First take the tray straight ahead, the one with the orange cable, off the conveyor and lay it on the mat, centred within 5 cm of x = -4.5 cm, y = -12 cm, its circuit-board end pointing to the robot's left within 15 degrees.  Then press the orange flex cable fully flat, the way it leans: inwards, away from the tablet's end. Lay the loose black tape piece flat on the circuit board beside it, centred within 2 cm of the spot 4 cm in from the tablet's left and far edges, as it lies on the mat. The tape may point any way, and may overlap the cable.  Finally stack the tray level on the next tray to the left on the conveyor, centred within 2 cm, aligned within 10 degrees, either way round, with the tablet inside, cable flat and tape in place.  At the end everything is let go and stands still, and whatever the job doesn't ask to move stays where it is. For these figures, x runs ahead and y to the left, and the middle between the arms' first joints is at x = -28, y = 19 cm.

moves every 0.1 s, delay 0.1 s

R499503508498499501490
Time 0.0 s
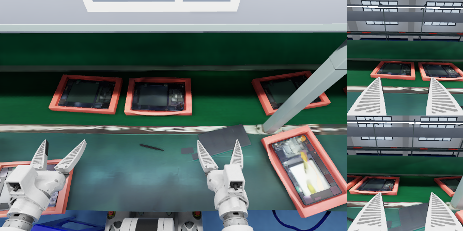C562 R534653303500536593600498501119e515604143 L405651302500536593600499500119e404598139

R497507516495498502490
R495509527493497502484
R493510534492496503491
R493507536492495503500
R493506537492495503492
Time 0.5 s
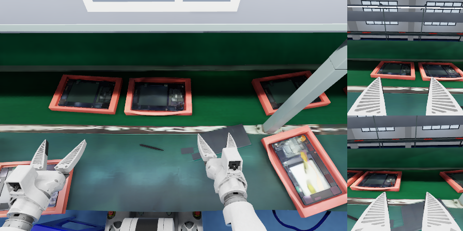C562 R532659313494547588600502506098e520624157 L405651302500536593600499500119e404598139

R493506538492496503491
R494507540492496503495
R497501527496497502500
R497502526496498502491
R495510529492497503491
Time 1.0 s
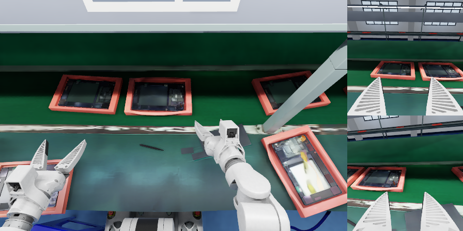C562 R528664328485557581599509512086e528646192 L405651302500536593600499500119e404598139

R500514536489497501500e588496569
R504510528490497500500e577491557
R507510535489499499491e562490570
R508511541487501498491e547488580
R504512546487501497495e531486583
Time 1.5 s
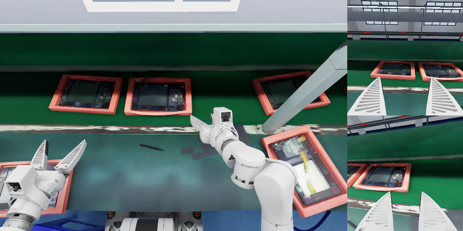C562 R523670337479566572598514515072e548646210 L405651302500536593600499500119e404598139

R508504536492501497500e523486555
R508500534495503496491
R495509530492503496491
R494508537492503496500e556449550
R516499531497505495500
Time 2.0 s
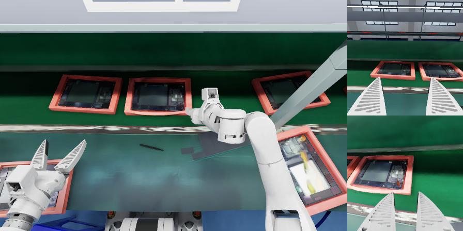C562 R518679351482580558598513513059e560637238 L405651302500536593600499500119e404598139

R516494534497505495491
R496508531492503496491e515456551
R504499546493505495500
R508484541499505497500
R499487534499503498491e491476535
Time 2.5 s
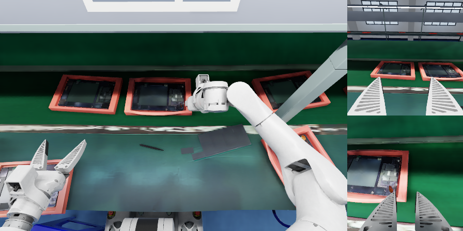C562 R519685363492588547600506506050e570618259 L405651302500536593600499500119e404598139

R495502526495502497491e484479535
R494497530496502498500
R493495526497502499500
R492501515497501499500
R494502509498500499500e492485516
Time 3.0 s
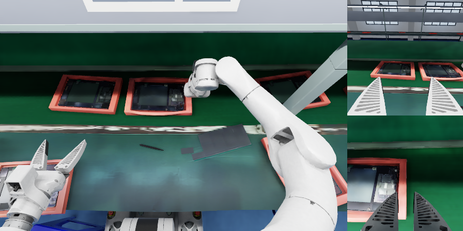C562 R518686374498591541600502501040e562610274 L405651302500536593600499500119e404598139

R495502507498500499500e496483514
R499494514499501500500
R497495512499501500500
R496500506
R496502504498500499500e495488509
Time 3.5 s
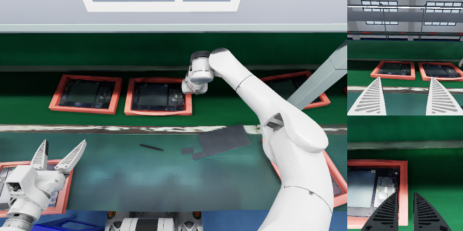C562 R516688378499593537600501500040e558606279 L405651302500536593600499500119e404598139

R497502504e496485510
R498493512500501500500
R498495508
R498499502
R498501499
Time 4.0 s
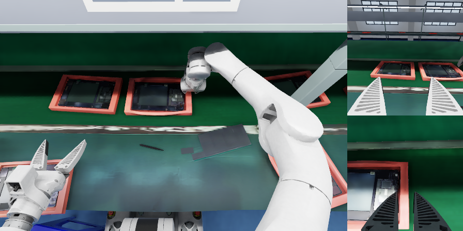C562 R516688380500594535600500499040e556602283 L405651302500536593600499500119e404598139

R498501498
R499500498
hold
hold
hold
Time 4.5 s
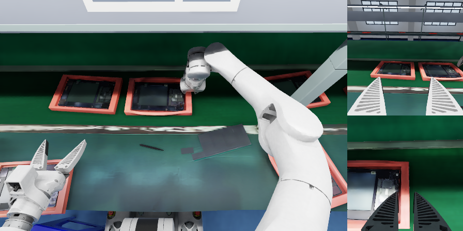C562 R515688380500594535600500500040e555602283 L405651302500536593600499500119e404598139

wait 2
R500507503
R499515505
R498519506
R498521505
R499517505
R499514504
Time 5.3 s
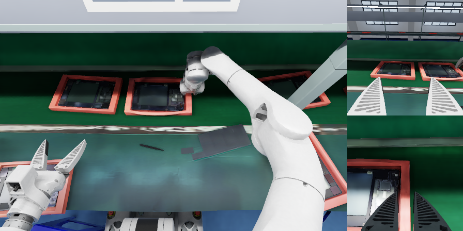C562 R515695382500594535600500500040e552603284 L405651302500536593600499500119e404598139

R499510503e497498502
R500508503e499497502
R500500500500500500500
R500500500
hold
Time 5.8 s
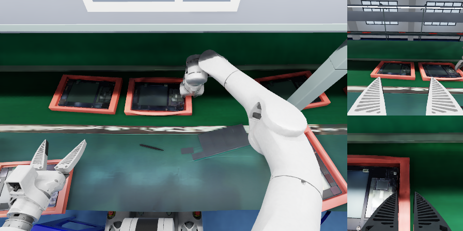C562 R516699382501594534600499501040e551603284 L405651302500536593600499500119e404598139

hold
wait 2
R498499504501500501489
R497498507502501501489
R499499507502501500495
R501502505
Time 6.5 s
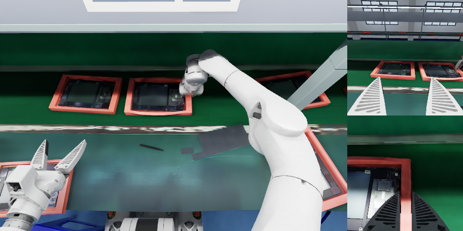C562 R514699383500594535600500500028e551603284 L405651302500536593600499500119e404598139

R501503503
R501503502
R501503501500500500472
R501502501500500500472
R500500499500500500475
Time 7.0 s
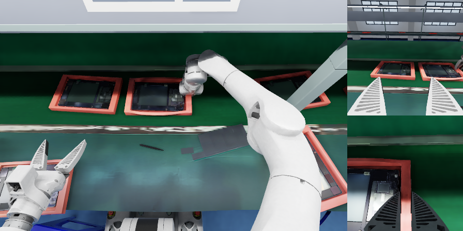C562 R515699384500594535600500500026e550603285 L405651302500536593600499500119e404598139

R500500499500500500475
R500500500500500500475
R500497500
R500493500
R500482501
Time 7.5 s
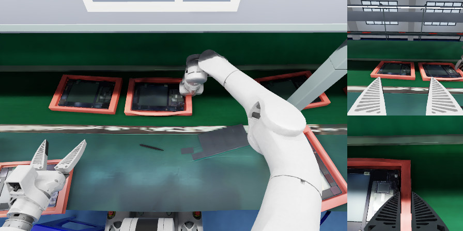C562 R515699383500594535600500500026e551603285 L405651302500536593600499500119e404598139

R499473502
R499480503
R500491502e504493501
R500497501e503495501
R499496504
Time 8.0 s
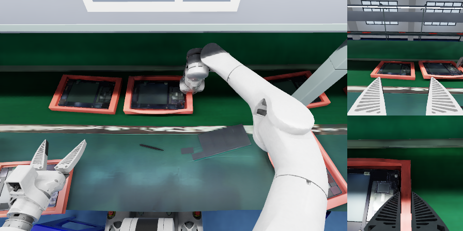C562 R515693383500594534600500501026e552600285 L405651302500536593600499500119e404598139

R498497504
R498498502
R499499502
hold
hold
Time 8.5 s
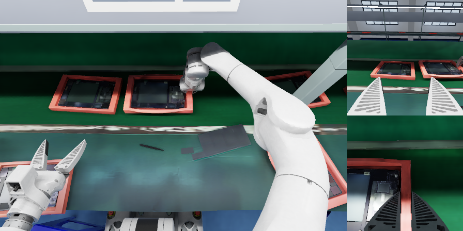C562 R515692383500594535600500501026e553599285 L405651302500536593600499500119e404598139

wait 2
R501497498500496500490
R501495496500492500490
R505493490500485499490
R506491487500481499490
R508490485499480499490
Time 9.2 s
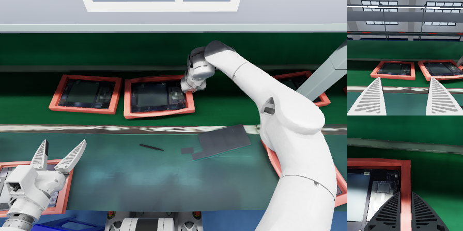C562 R514690382494593535599501515026e556597284 L405651302500536593600499500119e404598139

R508490485499480499490
R506493484500480499490
R504496484500480499490
R503499483499480499490
R502499483499480499490
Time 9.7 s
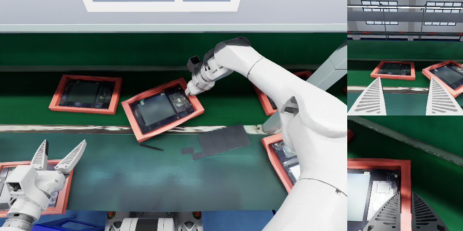C562 R516686375482593531587500549026e565591282 L405651302500536593600499500119e404598139

R501499483499480499490
R500498486500480500490
R498497486501480500490
R497497485501480500490
R496497483500480500490
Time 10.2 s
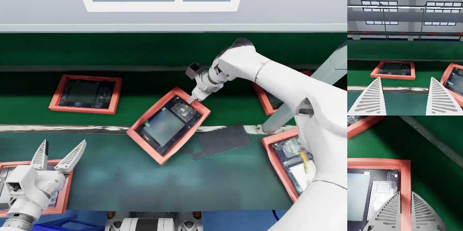C562 R515687367473594522564500577026e571586279 L405651302500536593600499500119e404598139

R496497483500480500490
R495498483501480501490
R495499482501480501490
R495499479500480500490
R494499478500480500490
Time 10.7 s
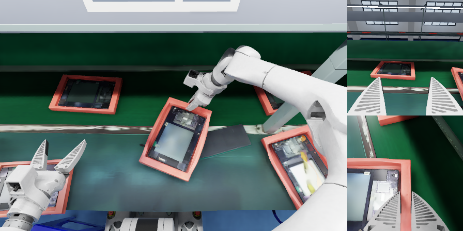C562 R513686357466594511532500595026e575583276 L405651302500536593600499500119e404598139

R494499477500480500490e505504495
R494500477500480500490e504505495
R494504472499480500490
R494504470499480500490
R494501471500480500490
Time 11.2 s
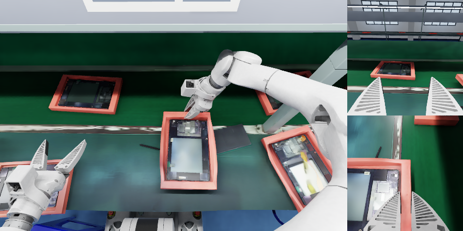C562 R509686345465594499496500600026e577583274 L405651302500536593600499500119e404598139

R495500472500480500490
R495501470500480500490
R495501470500479500490
R496501468500479500490
R496501467500480500490
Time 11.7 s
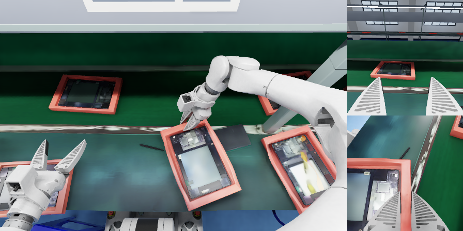C562 R506686330467593486461500592026e578583273 L405651302500536593600499500119e404598139

R497501466500480500490
R497501466500480499490
R498501465500480499490
R498501464500479500490
R499501463500479500490
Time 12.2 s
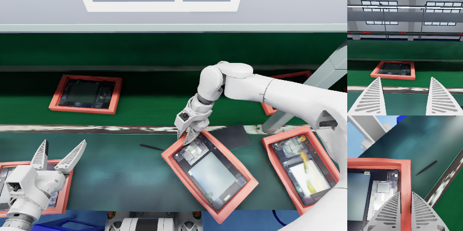C562 R504686313474594476431499572026e579581272 L405651302500536593600499500119e404598139

R500501462499480500490e501490501
R501501462499480500490e500488502
R500498467501479500490
R500501466501479500490
R502506463500480500490
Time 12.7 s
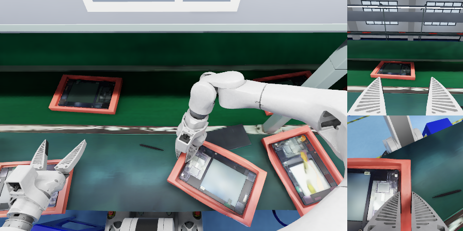C562 R505686295485594468410500543026e580578272 L405651302500536593600499500119e404598139

R502505475500488500490
R503507475499488500490e498490504
R505511469500484500490e496490506
R502506479501487500490
R502507476500488500490
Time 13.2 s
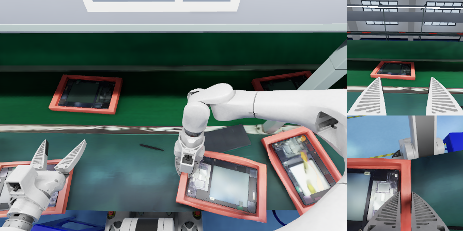C562 R506690281493594465402500518026e579576273 L405651302500536593600499500119e404598139

R505512470500484500490
R502509475499489500490e495495506
R500509485499495500490e494494507
R500511494500496500490
R501512496
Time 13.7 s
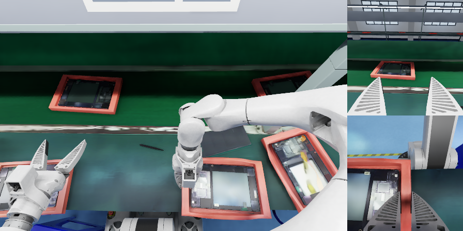C562 R508694271500594465400500500026e577575275 L405651302500536593600499500119e404598139

R501510496
R501507497
R501505497e497495503
R501504497500500500514e498494503
R501501501501500500507
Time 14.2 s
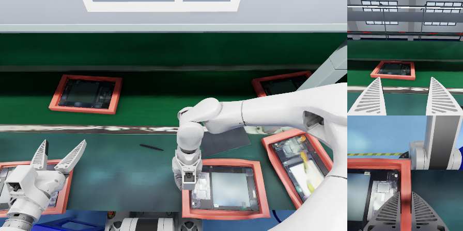C562 R508697270500593464400500499026e576575276 L405651302500536593600499500119e404598139

R501501501501500500506
R501502501
R500502501
hold
R500493503
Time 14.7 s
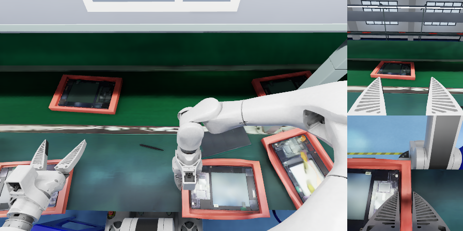C562 R508697270500594465400499499031e576574276 L405651302500536593600499500119e404598139

R501485505
R501480507
R500479509
R503484517508500500488
R507489524514500500488e514481485
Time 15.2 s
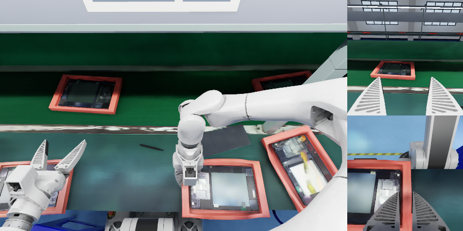C562 R509690274500594467400500499028e577571275 L405651302500536593600499500119e404598139

R506493516510500500495e509484489
R504494516509500501492
R505496516510500500492
R504495514510501500495
R504496512508501500500
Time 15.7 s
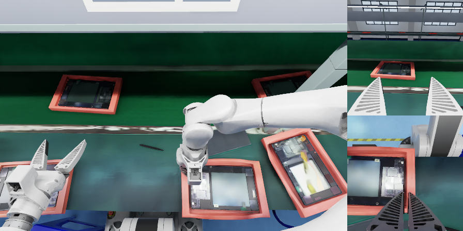C562 R512688282500599487400500499010e582565269 L405651302500536593600499500119e404598139

R504497510506500501491
R504498508505500500491
R502498506504500500500e502492497
R502498506503500500500e501491498
R502497509504500500500
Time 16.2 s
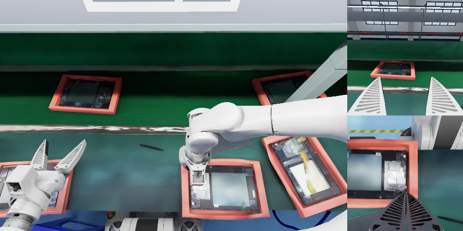C562 R514687285500600494400500499000e585564266 L405651302500536593600499500119e404598139

R502498507504500500500
R502498505503500500500
R501498503
hold
hold
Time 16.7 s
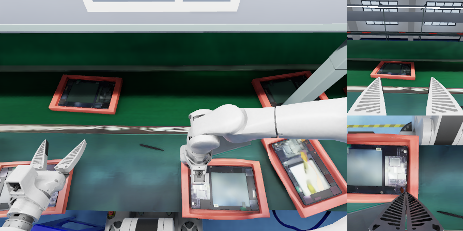C562 R514687288500600498400500499000e586563264 L405651302500536593600499500119e404598139

hold
R501509499
R500518498
R503521496
R507519497
R509515498
R509513497
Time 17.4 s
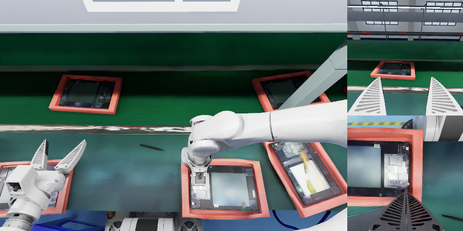C562 R516694289500600499400500499000e585566265 L405651302500536593600499500119e404598139

R505510496
R502509496
R500507497
R500506497
R500504498
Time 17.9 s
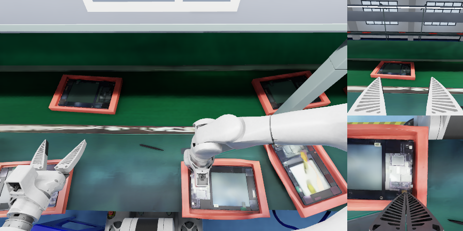C562 R518697288500600499400500499000e586568264 L405651302500536593600499500119e404598139

R500504499
R500504499
R500503499
R500503499
R500503499
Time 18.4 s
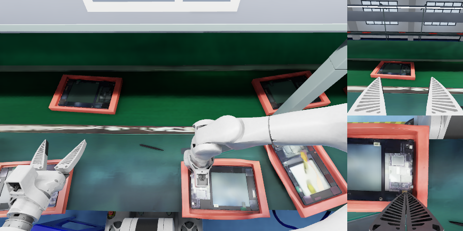C562 R518699288500600499400500499000e586568265 L405651302500536593600499500119e404598139

R500493499
R500484499
R499485502500493500514
R498490505500486500508e497495504
R497495508500481500506e494496509
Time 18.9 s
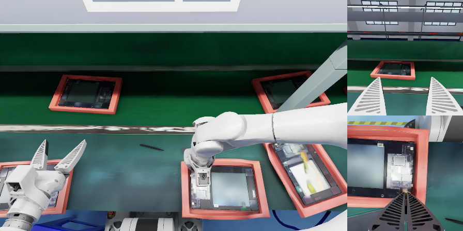C562 R518694289500600499400500490008e585566265 L405651302500536593600499500119e404598139

R496498509500479501500
R496500507499479500500
R497499508499479500500
R497499508499479500510
R497499507499479499510
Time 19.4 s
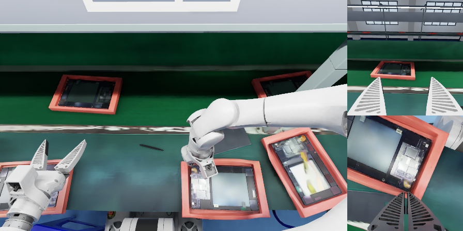C562 R516693294500600500409500459007e581563270 L405651302500536593600499500119e404598139

R497499507500478499507
R497500507499478500500e490502511
R498500506499479500500
R499501504499480499500
R498500505499479499511
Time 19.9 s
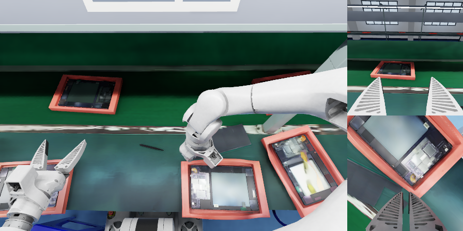C562 R515693299500600500430500428014e576562276 L405651302500536593600499500119e404598139

R498500506499479499511
R498500505498480499506
R498500506498480499500
R498500506499479499500e495504505
R498500506499479500500e496502503
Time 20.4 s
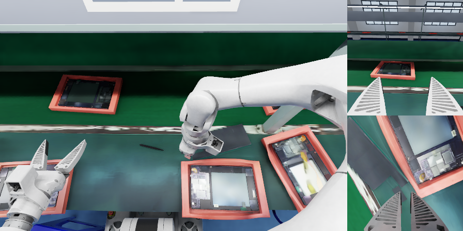C562 R513692305501600501461501408024e571562280 L405651302500536593600499500119e404598139

R498501503498480500511
R498500504499481499511
R497498503500488500507
R497498503500490500500
R498499505500489500500
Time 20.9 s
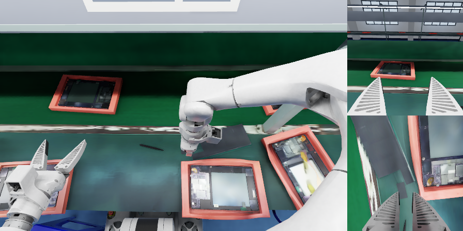C562 R513692308501600500490500400033e569560282 L405651302500536593600499500119e404598139

R497499505500488500500
R498499503500492500500
R498499503499492500500
R498499503499490500500
R497499505500490500500
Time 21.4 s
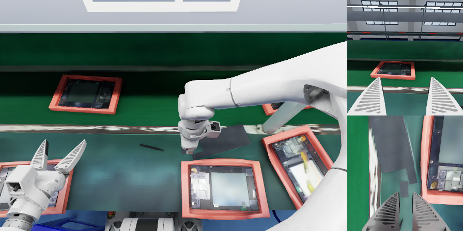C562 R512692310501600500510500401033e568557283 L405651302500536593600499500119e404598139

R498499503500495500500
hold
hold
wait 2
R501509500
R501517500500501500500
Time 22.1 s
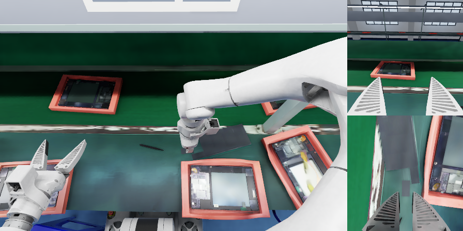C562 R511692311501600500514500401033e567556283 L405651302500536593600499500119e404598139

R501521499
R501519497500502500500
R501516498
R501513497
R501510498
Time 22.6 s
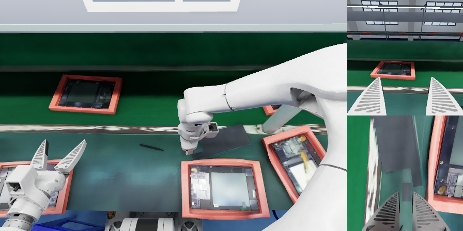C562 R512700311501600500512500401033e566561284 L405651302500536593600499500119e404598139

R500509498
R499507499
R500507499
R500507500
R500506499
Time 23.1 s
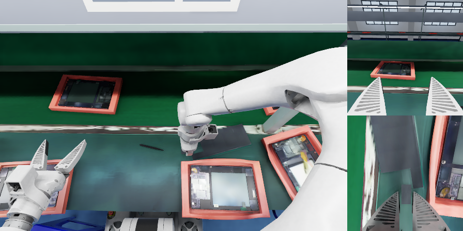C562 R512703311501600500512500401033e565563285 L405651302500536593600499500119e404598139

R500505499
R500504499
R500504499
R500503499
R500502499
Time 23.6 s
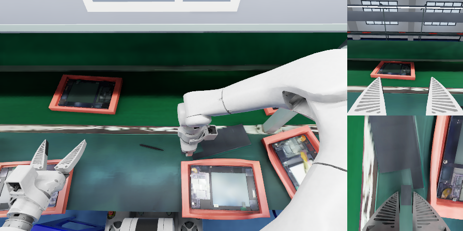C562 R512704311501600500512500401033e565565285 L405651302500536593600499500119e404598139

hold
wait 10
R500502500500500500486
R500502500500500500486
R500502499500500500492
hold
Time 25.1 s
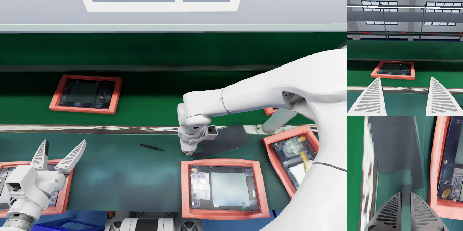C562 R512704311501600500512500401023e565564285 L405651302500536593600499500119e404598139

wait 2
R500497499
R500492499
R500484500
R501478500
R502476500
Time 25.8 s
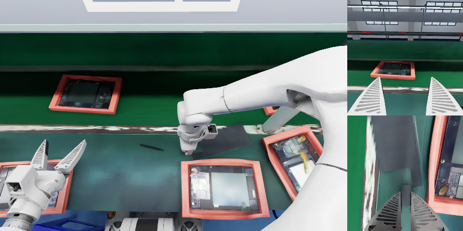C562 R511701311501600500513500401023e566562284 L405651302500536593600499500119e404598139

R502477501
R501486501
R501494501
hold
hold
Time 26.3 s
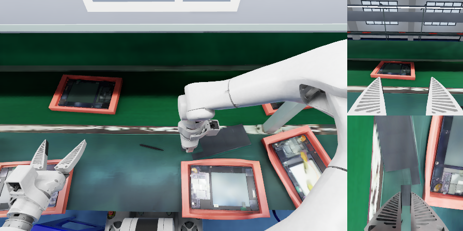C562 R512694311501600500513500401023e567558283 L405651302500536593600499500119e404598139

hold
R503499494499506500500 L505502500500504502500
R505500489500511500500 L510503499500507503500
R508501484500516500500 L517505499500513506488
R510502479500519500500 L522506498501517508488
R512502479500520500500 L525507498501518508495
R512502477499520499500 L525508498500519508500
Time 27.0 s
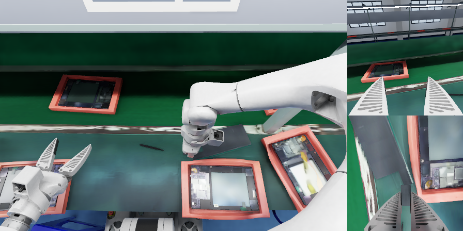C562 R514693304500600500487500401023e572561280 L412654301515537592598508481106e396597140

R511502478499520499500 L525507499500519509500
R512502479500520500500 L525507499501519508500
R511502479500520500500 L525508498501519508492
R510502478500521500500 L525507498501519509492
R509502480500521500500 L525507499501519509495
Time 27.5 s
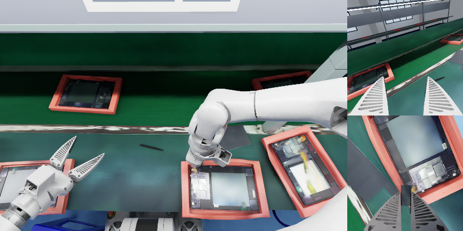C562 R520693293501600499453500412023e580566272 L425658300538541583584521451101e381599147

R509501481500521501500 L524507499501518508500
R509501483501520501500 L523508498501518509500
R508501483501520501500 L523508498500519509500e467505532
R504507490501513500500 L523509498500519509490
R501512496501506500500 L523509499500519509490
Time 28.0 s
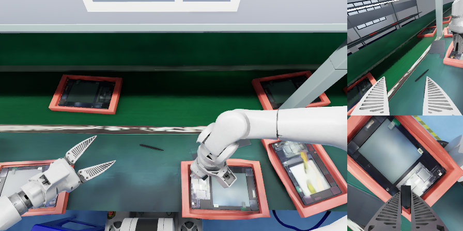C562 R524694283501600499426500432023e587569262 L437662298557547567560532427096e366603160

R501512496e501512497 L523509499501518509500
R502510498e501510498 L522508499501518509500
R502506499499500500514 L522509498500519509491
R501503499500500500514 L522509499501519509491
R501501500500500500509 L522508500501518508495
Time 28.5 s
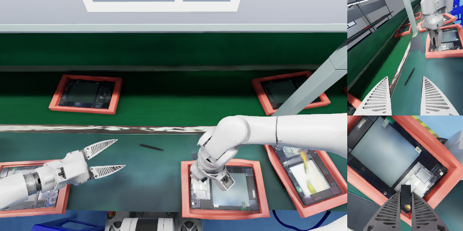C562 R524698283500600499424499435030e588572260 L449667296568557547528538412081e353605181

L521507500501518509500
R501498500 L520507500501518509500
R501494500 L520506500501519509500
R503485501500501499518 L519506499502518509491
R505479503500502499518 L517504501503518510491
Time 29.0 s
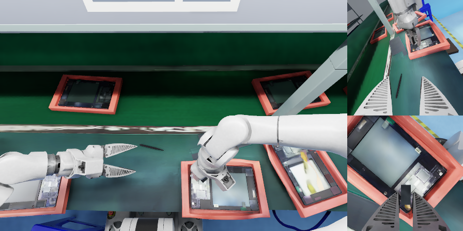C562 R525697282500600499424499435038e589572259 L462672292571566523493539408076e345603208

R514477510500506500530 L518504500502518509500
R522476514499510500522 L516501506504517509500
R517484511499508499512 L508496512504509506500
R519487513499508499522 L509494511504508504500
R526486513498511499521 L513502500501511505500
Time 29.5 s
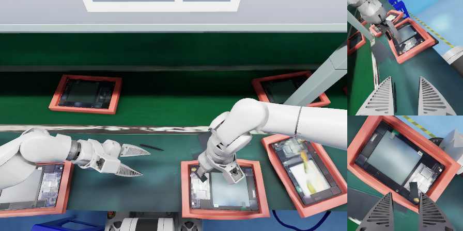C562 R531687287501600497417499444075e591568254 L470675289566575505464537415069e347604232

R527485515499512499512 L515500502502511505500e512502538
R528485516499513499522 L516498504503511504491e513498540
R529484517498513499521 L513500506503512505491
R528484517498512499512 L515499504502512505495
R529484516498512499513 L519499500502513505500e522499541
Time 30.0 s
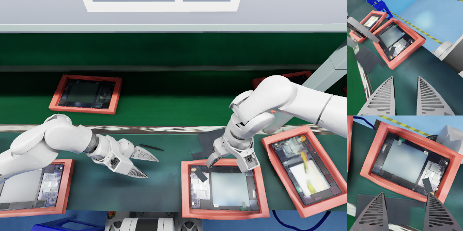C562 R545679295501600493406498465109e593566250 L477679286557582490441532426059e355607251

R530484516498513499511 L521501498502515506500e526494546
R523488512499510499507e500485499 L514498506503511505500
R517492509499507499500e499484501 L517498504503512504491
R513489514501506500500 L521504495501516506491e533477549
R508494508501504500500 L524503498502519507495e543466556
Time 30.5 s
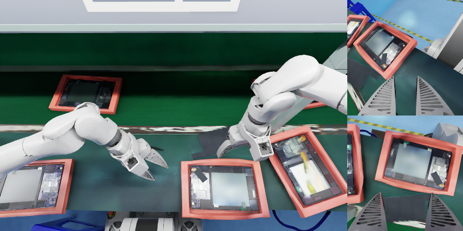C562 R554674300500600490402498480119e593562250 L485682281546586479424525440053e367606268

R503498501 L525499506504518507500
Re498488503 L526499503503518507500
Re498487503 L526501496502519507500e561462540
R502497506 L526501497502519507491e565459533
R501499503 L525500500503518507491
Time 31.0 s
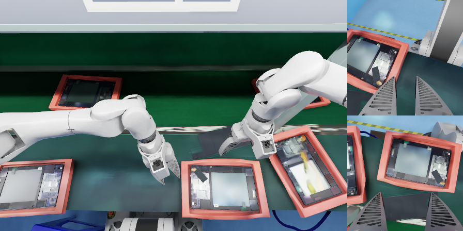C562 R556673300500600490402498482119e593559250 L495686277524591468406513467048e391591289

L518499501502512504495
L514500497501510503500
L511503496500509504500e538479504
Re498493503 L512501496500509504500e538478503
Re498493503 L511499500501508502500
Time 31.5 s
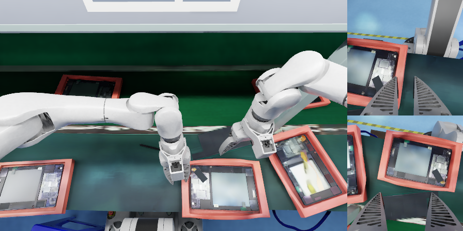C562 R556673300500600490402498482119e592558250 L503688276508593465401505488041e415580295

R501498502 L509500498501506502500
L506502497500505502500e524485498
L506501497500505502500e524481498
L507499502501505501500
L507500499501504501500
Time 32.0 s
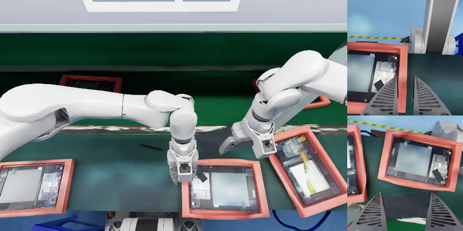C562 R556672301500600491402498482119e592557250 L506688275503594465400502496041e426574295

L503501497500504501500e519486496
L501501498e514486497
L503497504
L502498501
hold
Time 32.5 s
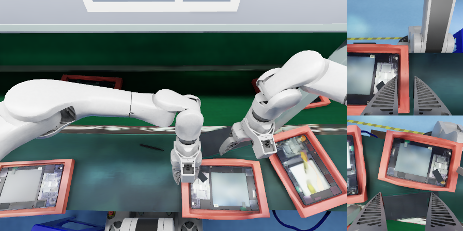C562 R556672300500600491402498482119e592557250 L507689275501594466400501500041e432571293

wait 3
L500507497
L501515494
L500520493e512500496
L501520493e515497495
L502513497
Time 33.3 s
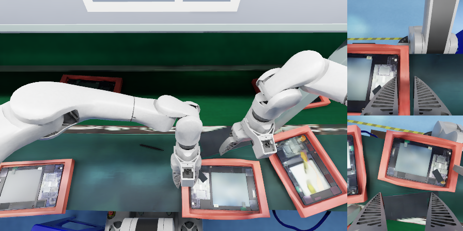C562 R556672300500600491402498482119e592557250 L508695272501594465400501500041e434572292

L501510496
L500509496
L499508498e510495496
L499506499500500501489e510492496
L501501502501500500489
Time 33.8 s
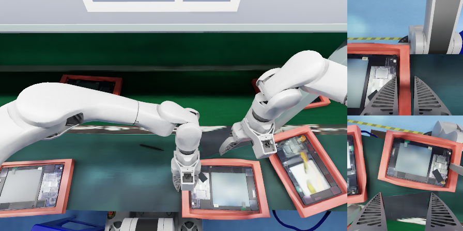C562 R556672300500600491402498482119e592557250 L508699271501594465400501500037e438571291

L501502500501500500495
L499503499
L499503501500500501471
L499502501500500501471
L499502501500500500474e503497499
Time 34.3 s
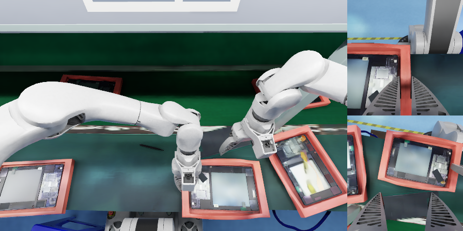C562 R556672300500600491402498482119e592557250 L508700270500594465400500500026e439570291

L499502501501500500475
L499501501501500500475
L499497501
L499494501
L500483501
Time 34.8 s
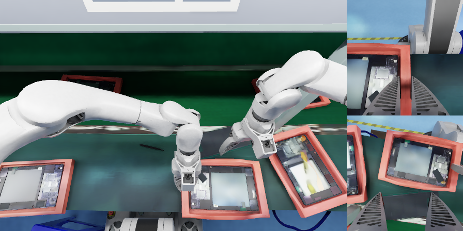C562 R556672300500600491402498482119e592557250 L508699270500594465400500501026e440568291

L501474501
L501482502
L500494503
hold
hold
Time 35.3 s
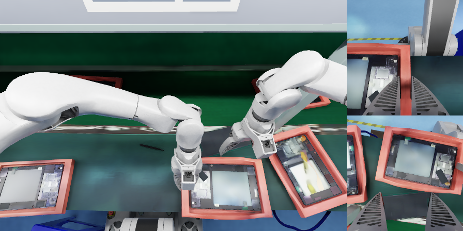C562 R556672300500600491402498482119e592557250 L508693271500594465400500501026e437564291

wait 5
L497497505500496500490
L493495510500492500490
L487491519500486500490
L483488525500481500490
L479488530501479500490e466478506
L478489531501480500490e467479504
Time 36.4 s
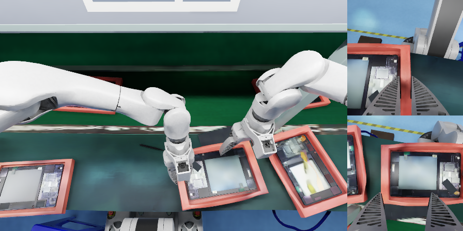C562 R556672300500600491402498482119e592557250 L503689277508593465402500479026e427560294

L479491531501480500490
L479495530501479500490
L478499529500480501490
L478500529500480501490
L479500529501480500490
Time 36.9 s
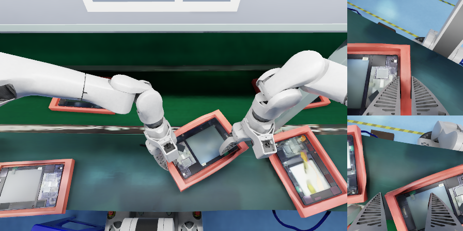C562 R556672300500600491402498482119e592557250 L493686291519594470416500446026e411553295

L478500529501480500490e466501498
L479500529500479500490e467504497
L480501527500479500490
L479501527500480500490
L479500528500480500490
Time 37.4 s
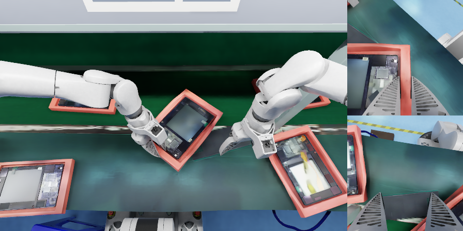C562 R556672300500600491402498482119e592557250 L483686304528594479440500420026e397553293

L478501529500480500490
L479501528501480500490
L480500528501480500490
L479500527500480500490
L479501528500480500490e478510493
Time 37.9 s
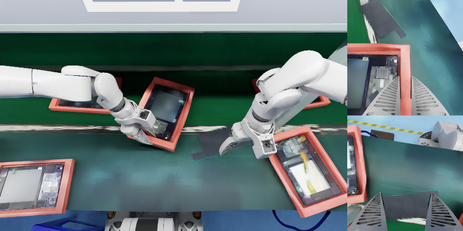C562 R556672300500600491402498482119e592557250 L472686318534594490471500404026e386553290

L478501528500480500490e479511493
L477504525500479501490
L477503525500479501490
L478502527500480500490
L477502527500480500490
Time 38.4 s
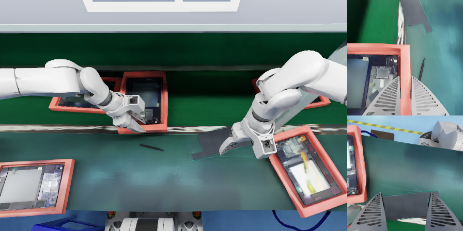C562 R556672300500600491402498482119e592557250 L463685331535594503507500400026e378557287

L477502528500480501490
L477503527500480501490
L477503528500480501490e491514496
L476503527500480500490e491515496
L475507524499480501490
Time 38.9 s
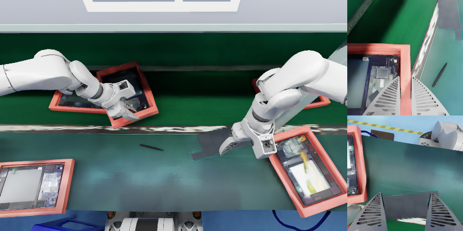C562 R556672300500600491402498482119e592557250 L453684345532593515541501409026e374560285

L475506524499480501490
L477502528500480501490
L477503526500480501490
L477503527500480501490
L478503526500480500490
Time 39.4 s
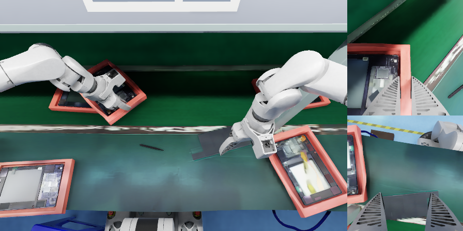C562 R556672300500600491402498482119e592557250 L442685358525594525571500429026e373564285

L477503527500480501490
L478503528501481501490
L480503529501481500490e506511504
L480504529501480500490
L479508527500479500490
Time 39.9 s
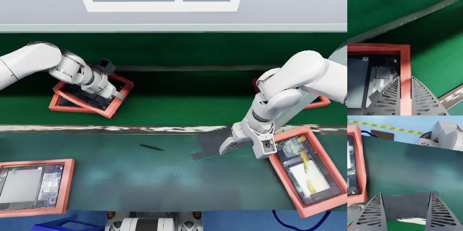C562 R556672300500600491402498482119e592557250 L431685371514594531591500458026e375568286

L480507527500480500490
L481506528501481500490
L482507526501482500490
L488510518501488500490
L494512510501493501490
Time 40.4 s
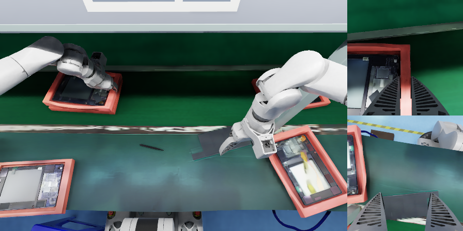C562 R556672300500600491402498482119e592557250 L422689382504594534599500489026e382572289

L498511505500497501490
L499509502
L498506501e500506500
L497505501
L497505499500500501514
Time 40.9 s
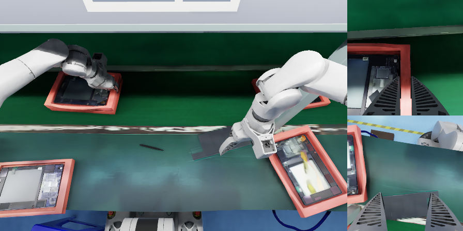C562 R556672300500600491402498482119e592557250 L422692385503594535600500493026e384574290

L497504499500500501506
L497503499500500500506
L497501500
hold
hold
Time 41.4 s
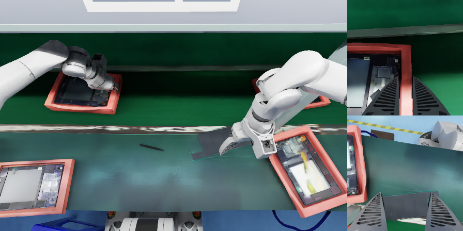C562 R556672300500600491402498482119e592557250 L421693384503594534600500493032e384575290

L499493497
L499485495
L499475487500500500540
L500469480500500500540
L499468469500500500540
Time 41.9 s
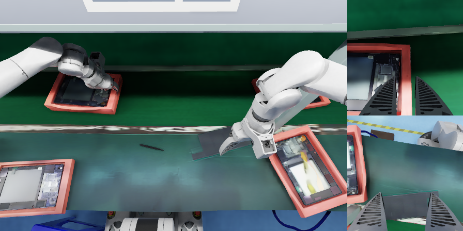C562 R556672300500600491402498482119e592557250 L421684379502594534600501492068e378573287

L499468462501499500540
L499481476501499500540
L498494493500500499524e493491495
L500499499500500499509e500492500
L500496502
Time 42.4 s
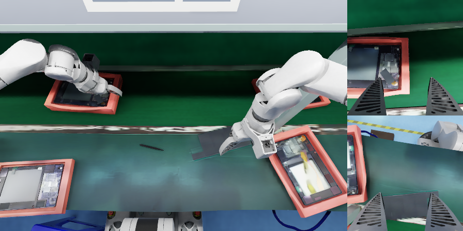C562 R556672300500600491402498482119e592557250 L421677369502594534600501492118e368570281

L502497501
hold
hold
hold
hold
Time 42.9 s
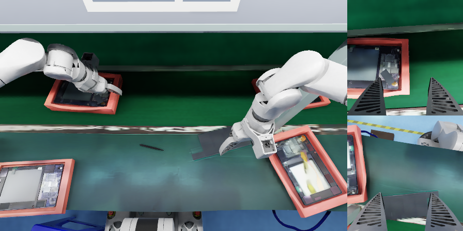C562 R556672300500600491402498482119e592557250 L421676369502594535600501493119e368568281

hold
hold
hold
hold
hold
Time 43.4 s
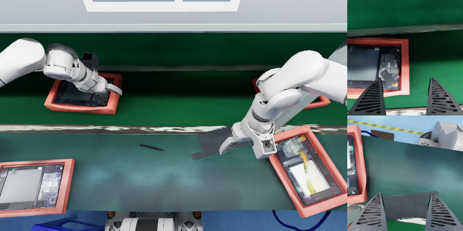C562 R556672300500600491402498482119e592557250 L421676369502594535600501493119e368568281

hold
hold
hold
hold
hold
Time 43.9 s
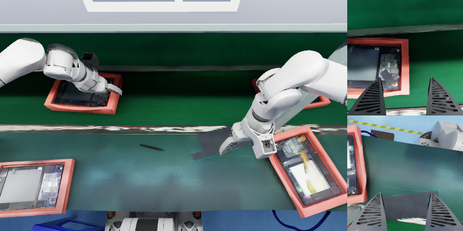C562 R556672300500600491402498482119e592557250 L421676369502594535600501493119e368568281

hold
hold
hold
hold
hold
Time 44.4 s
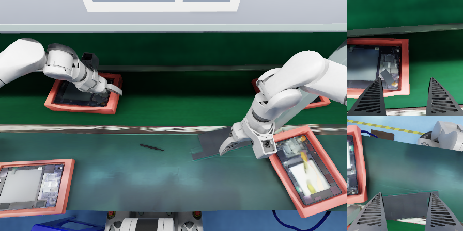C562 R556672300500600491402498482119e592557250 L421676369502594535600501493119e368568281

done
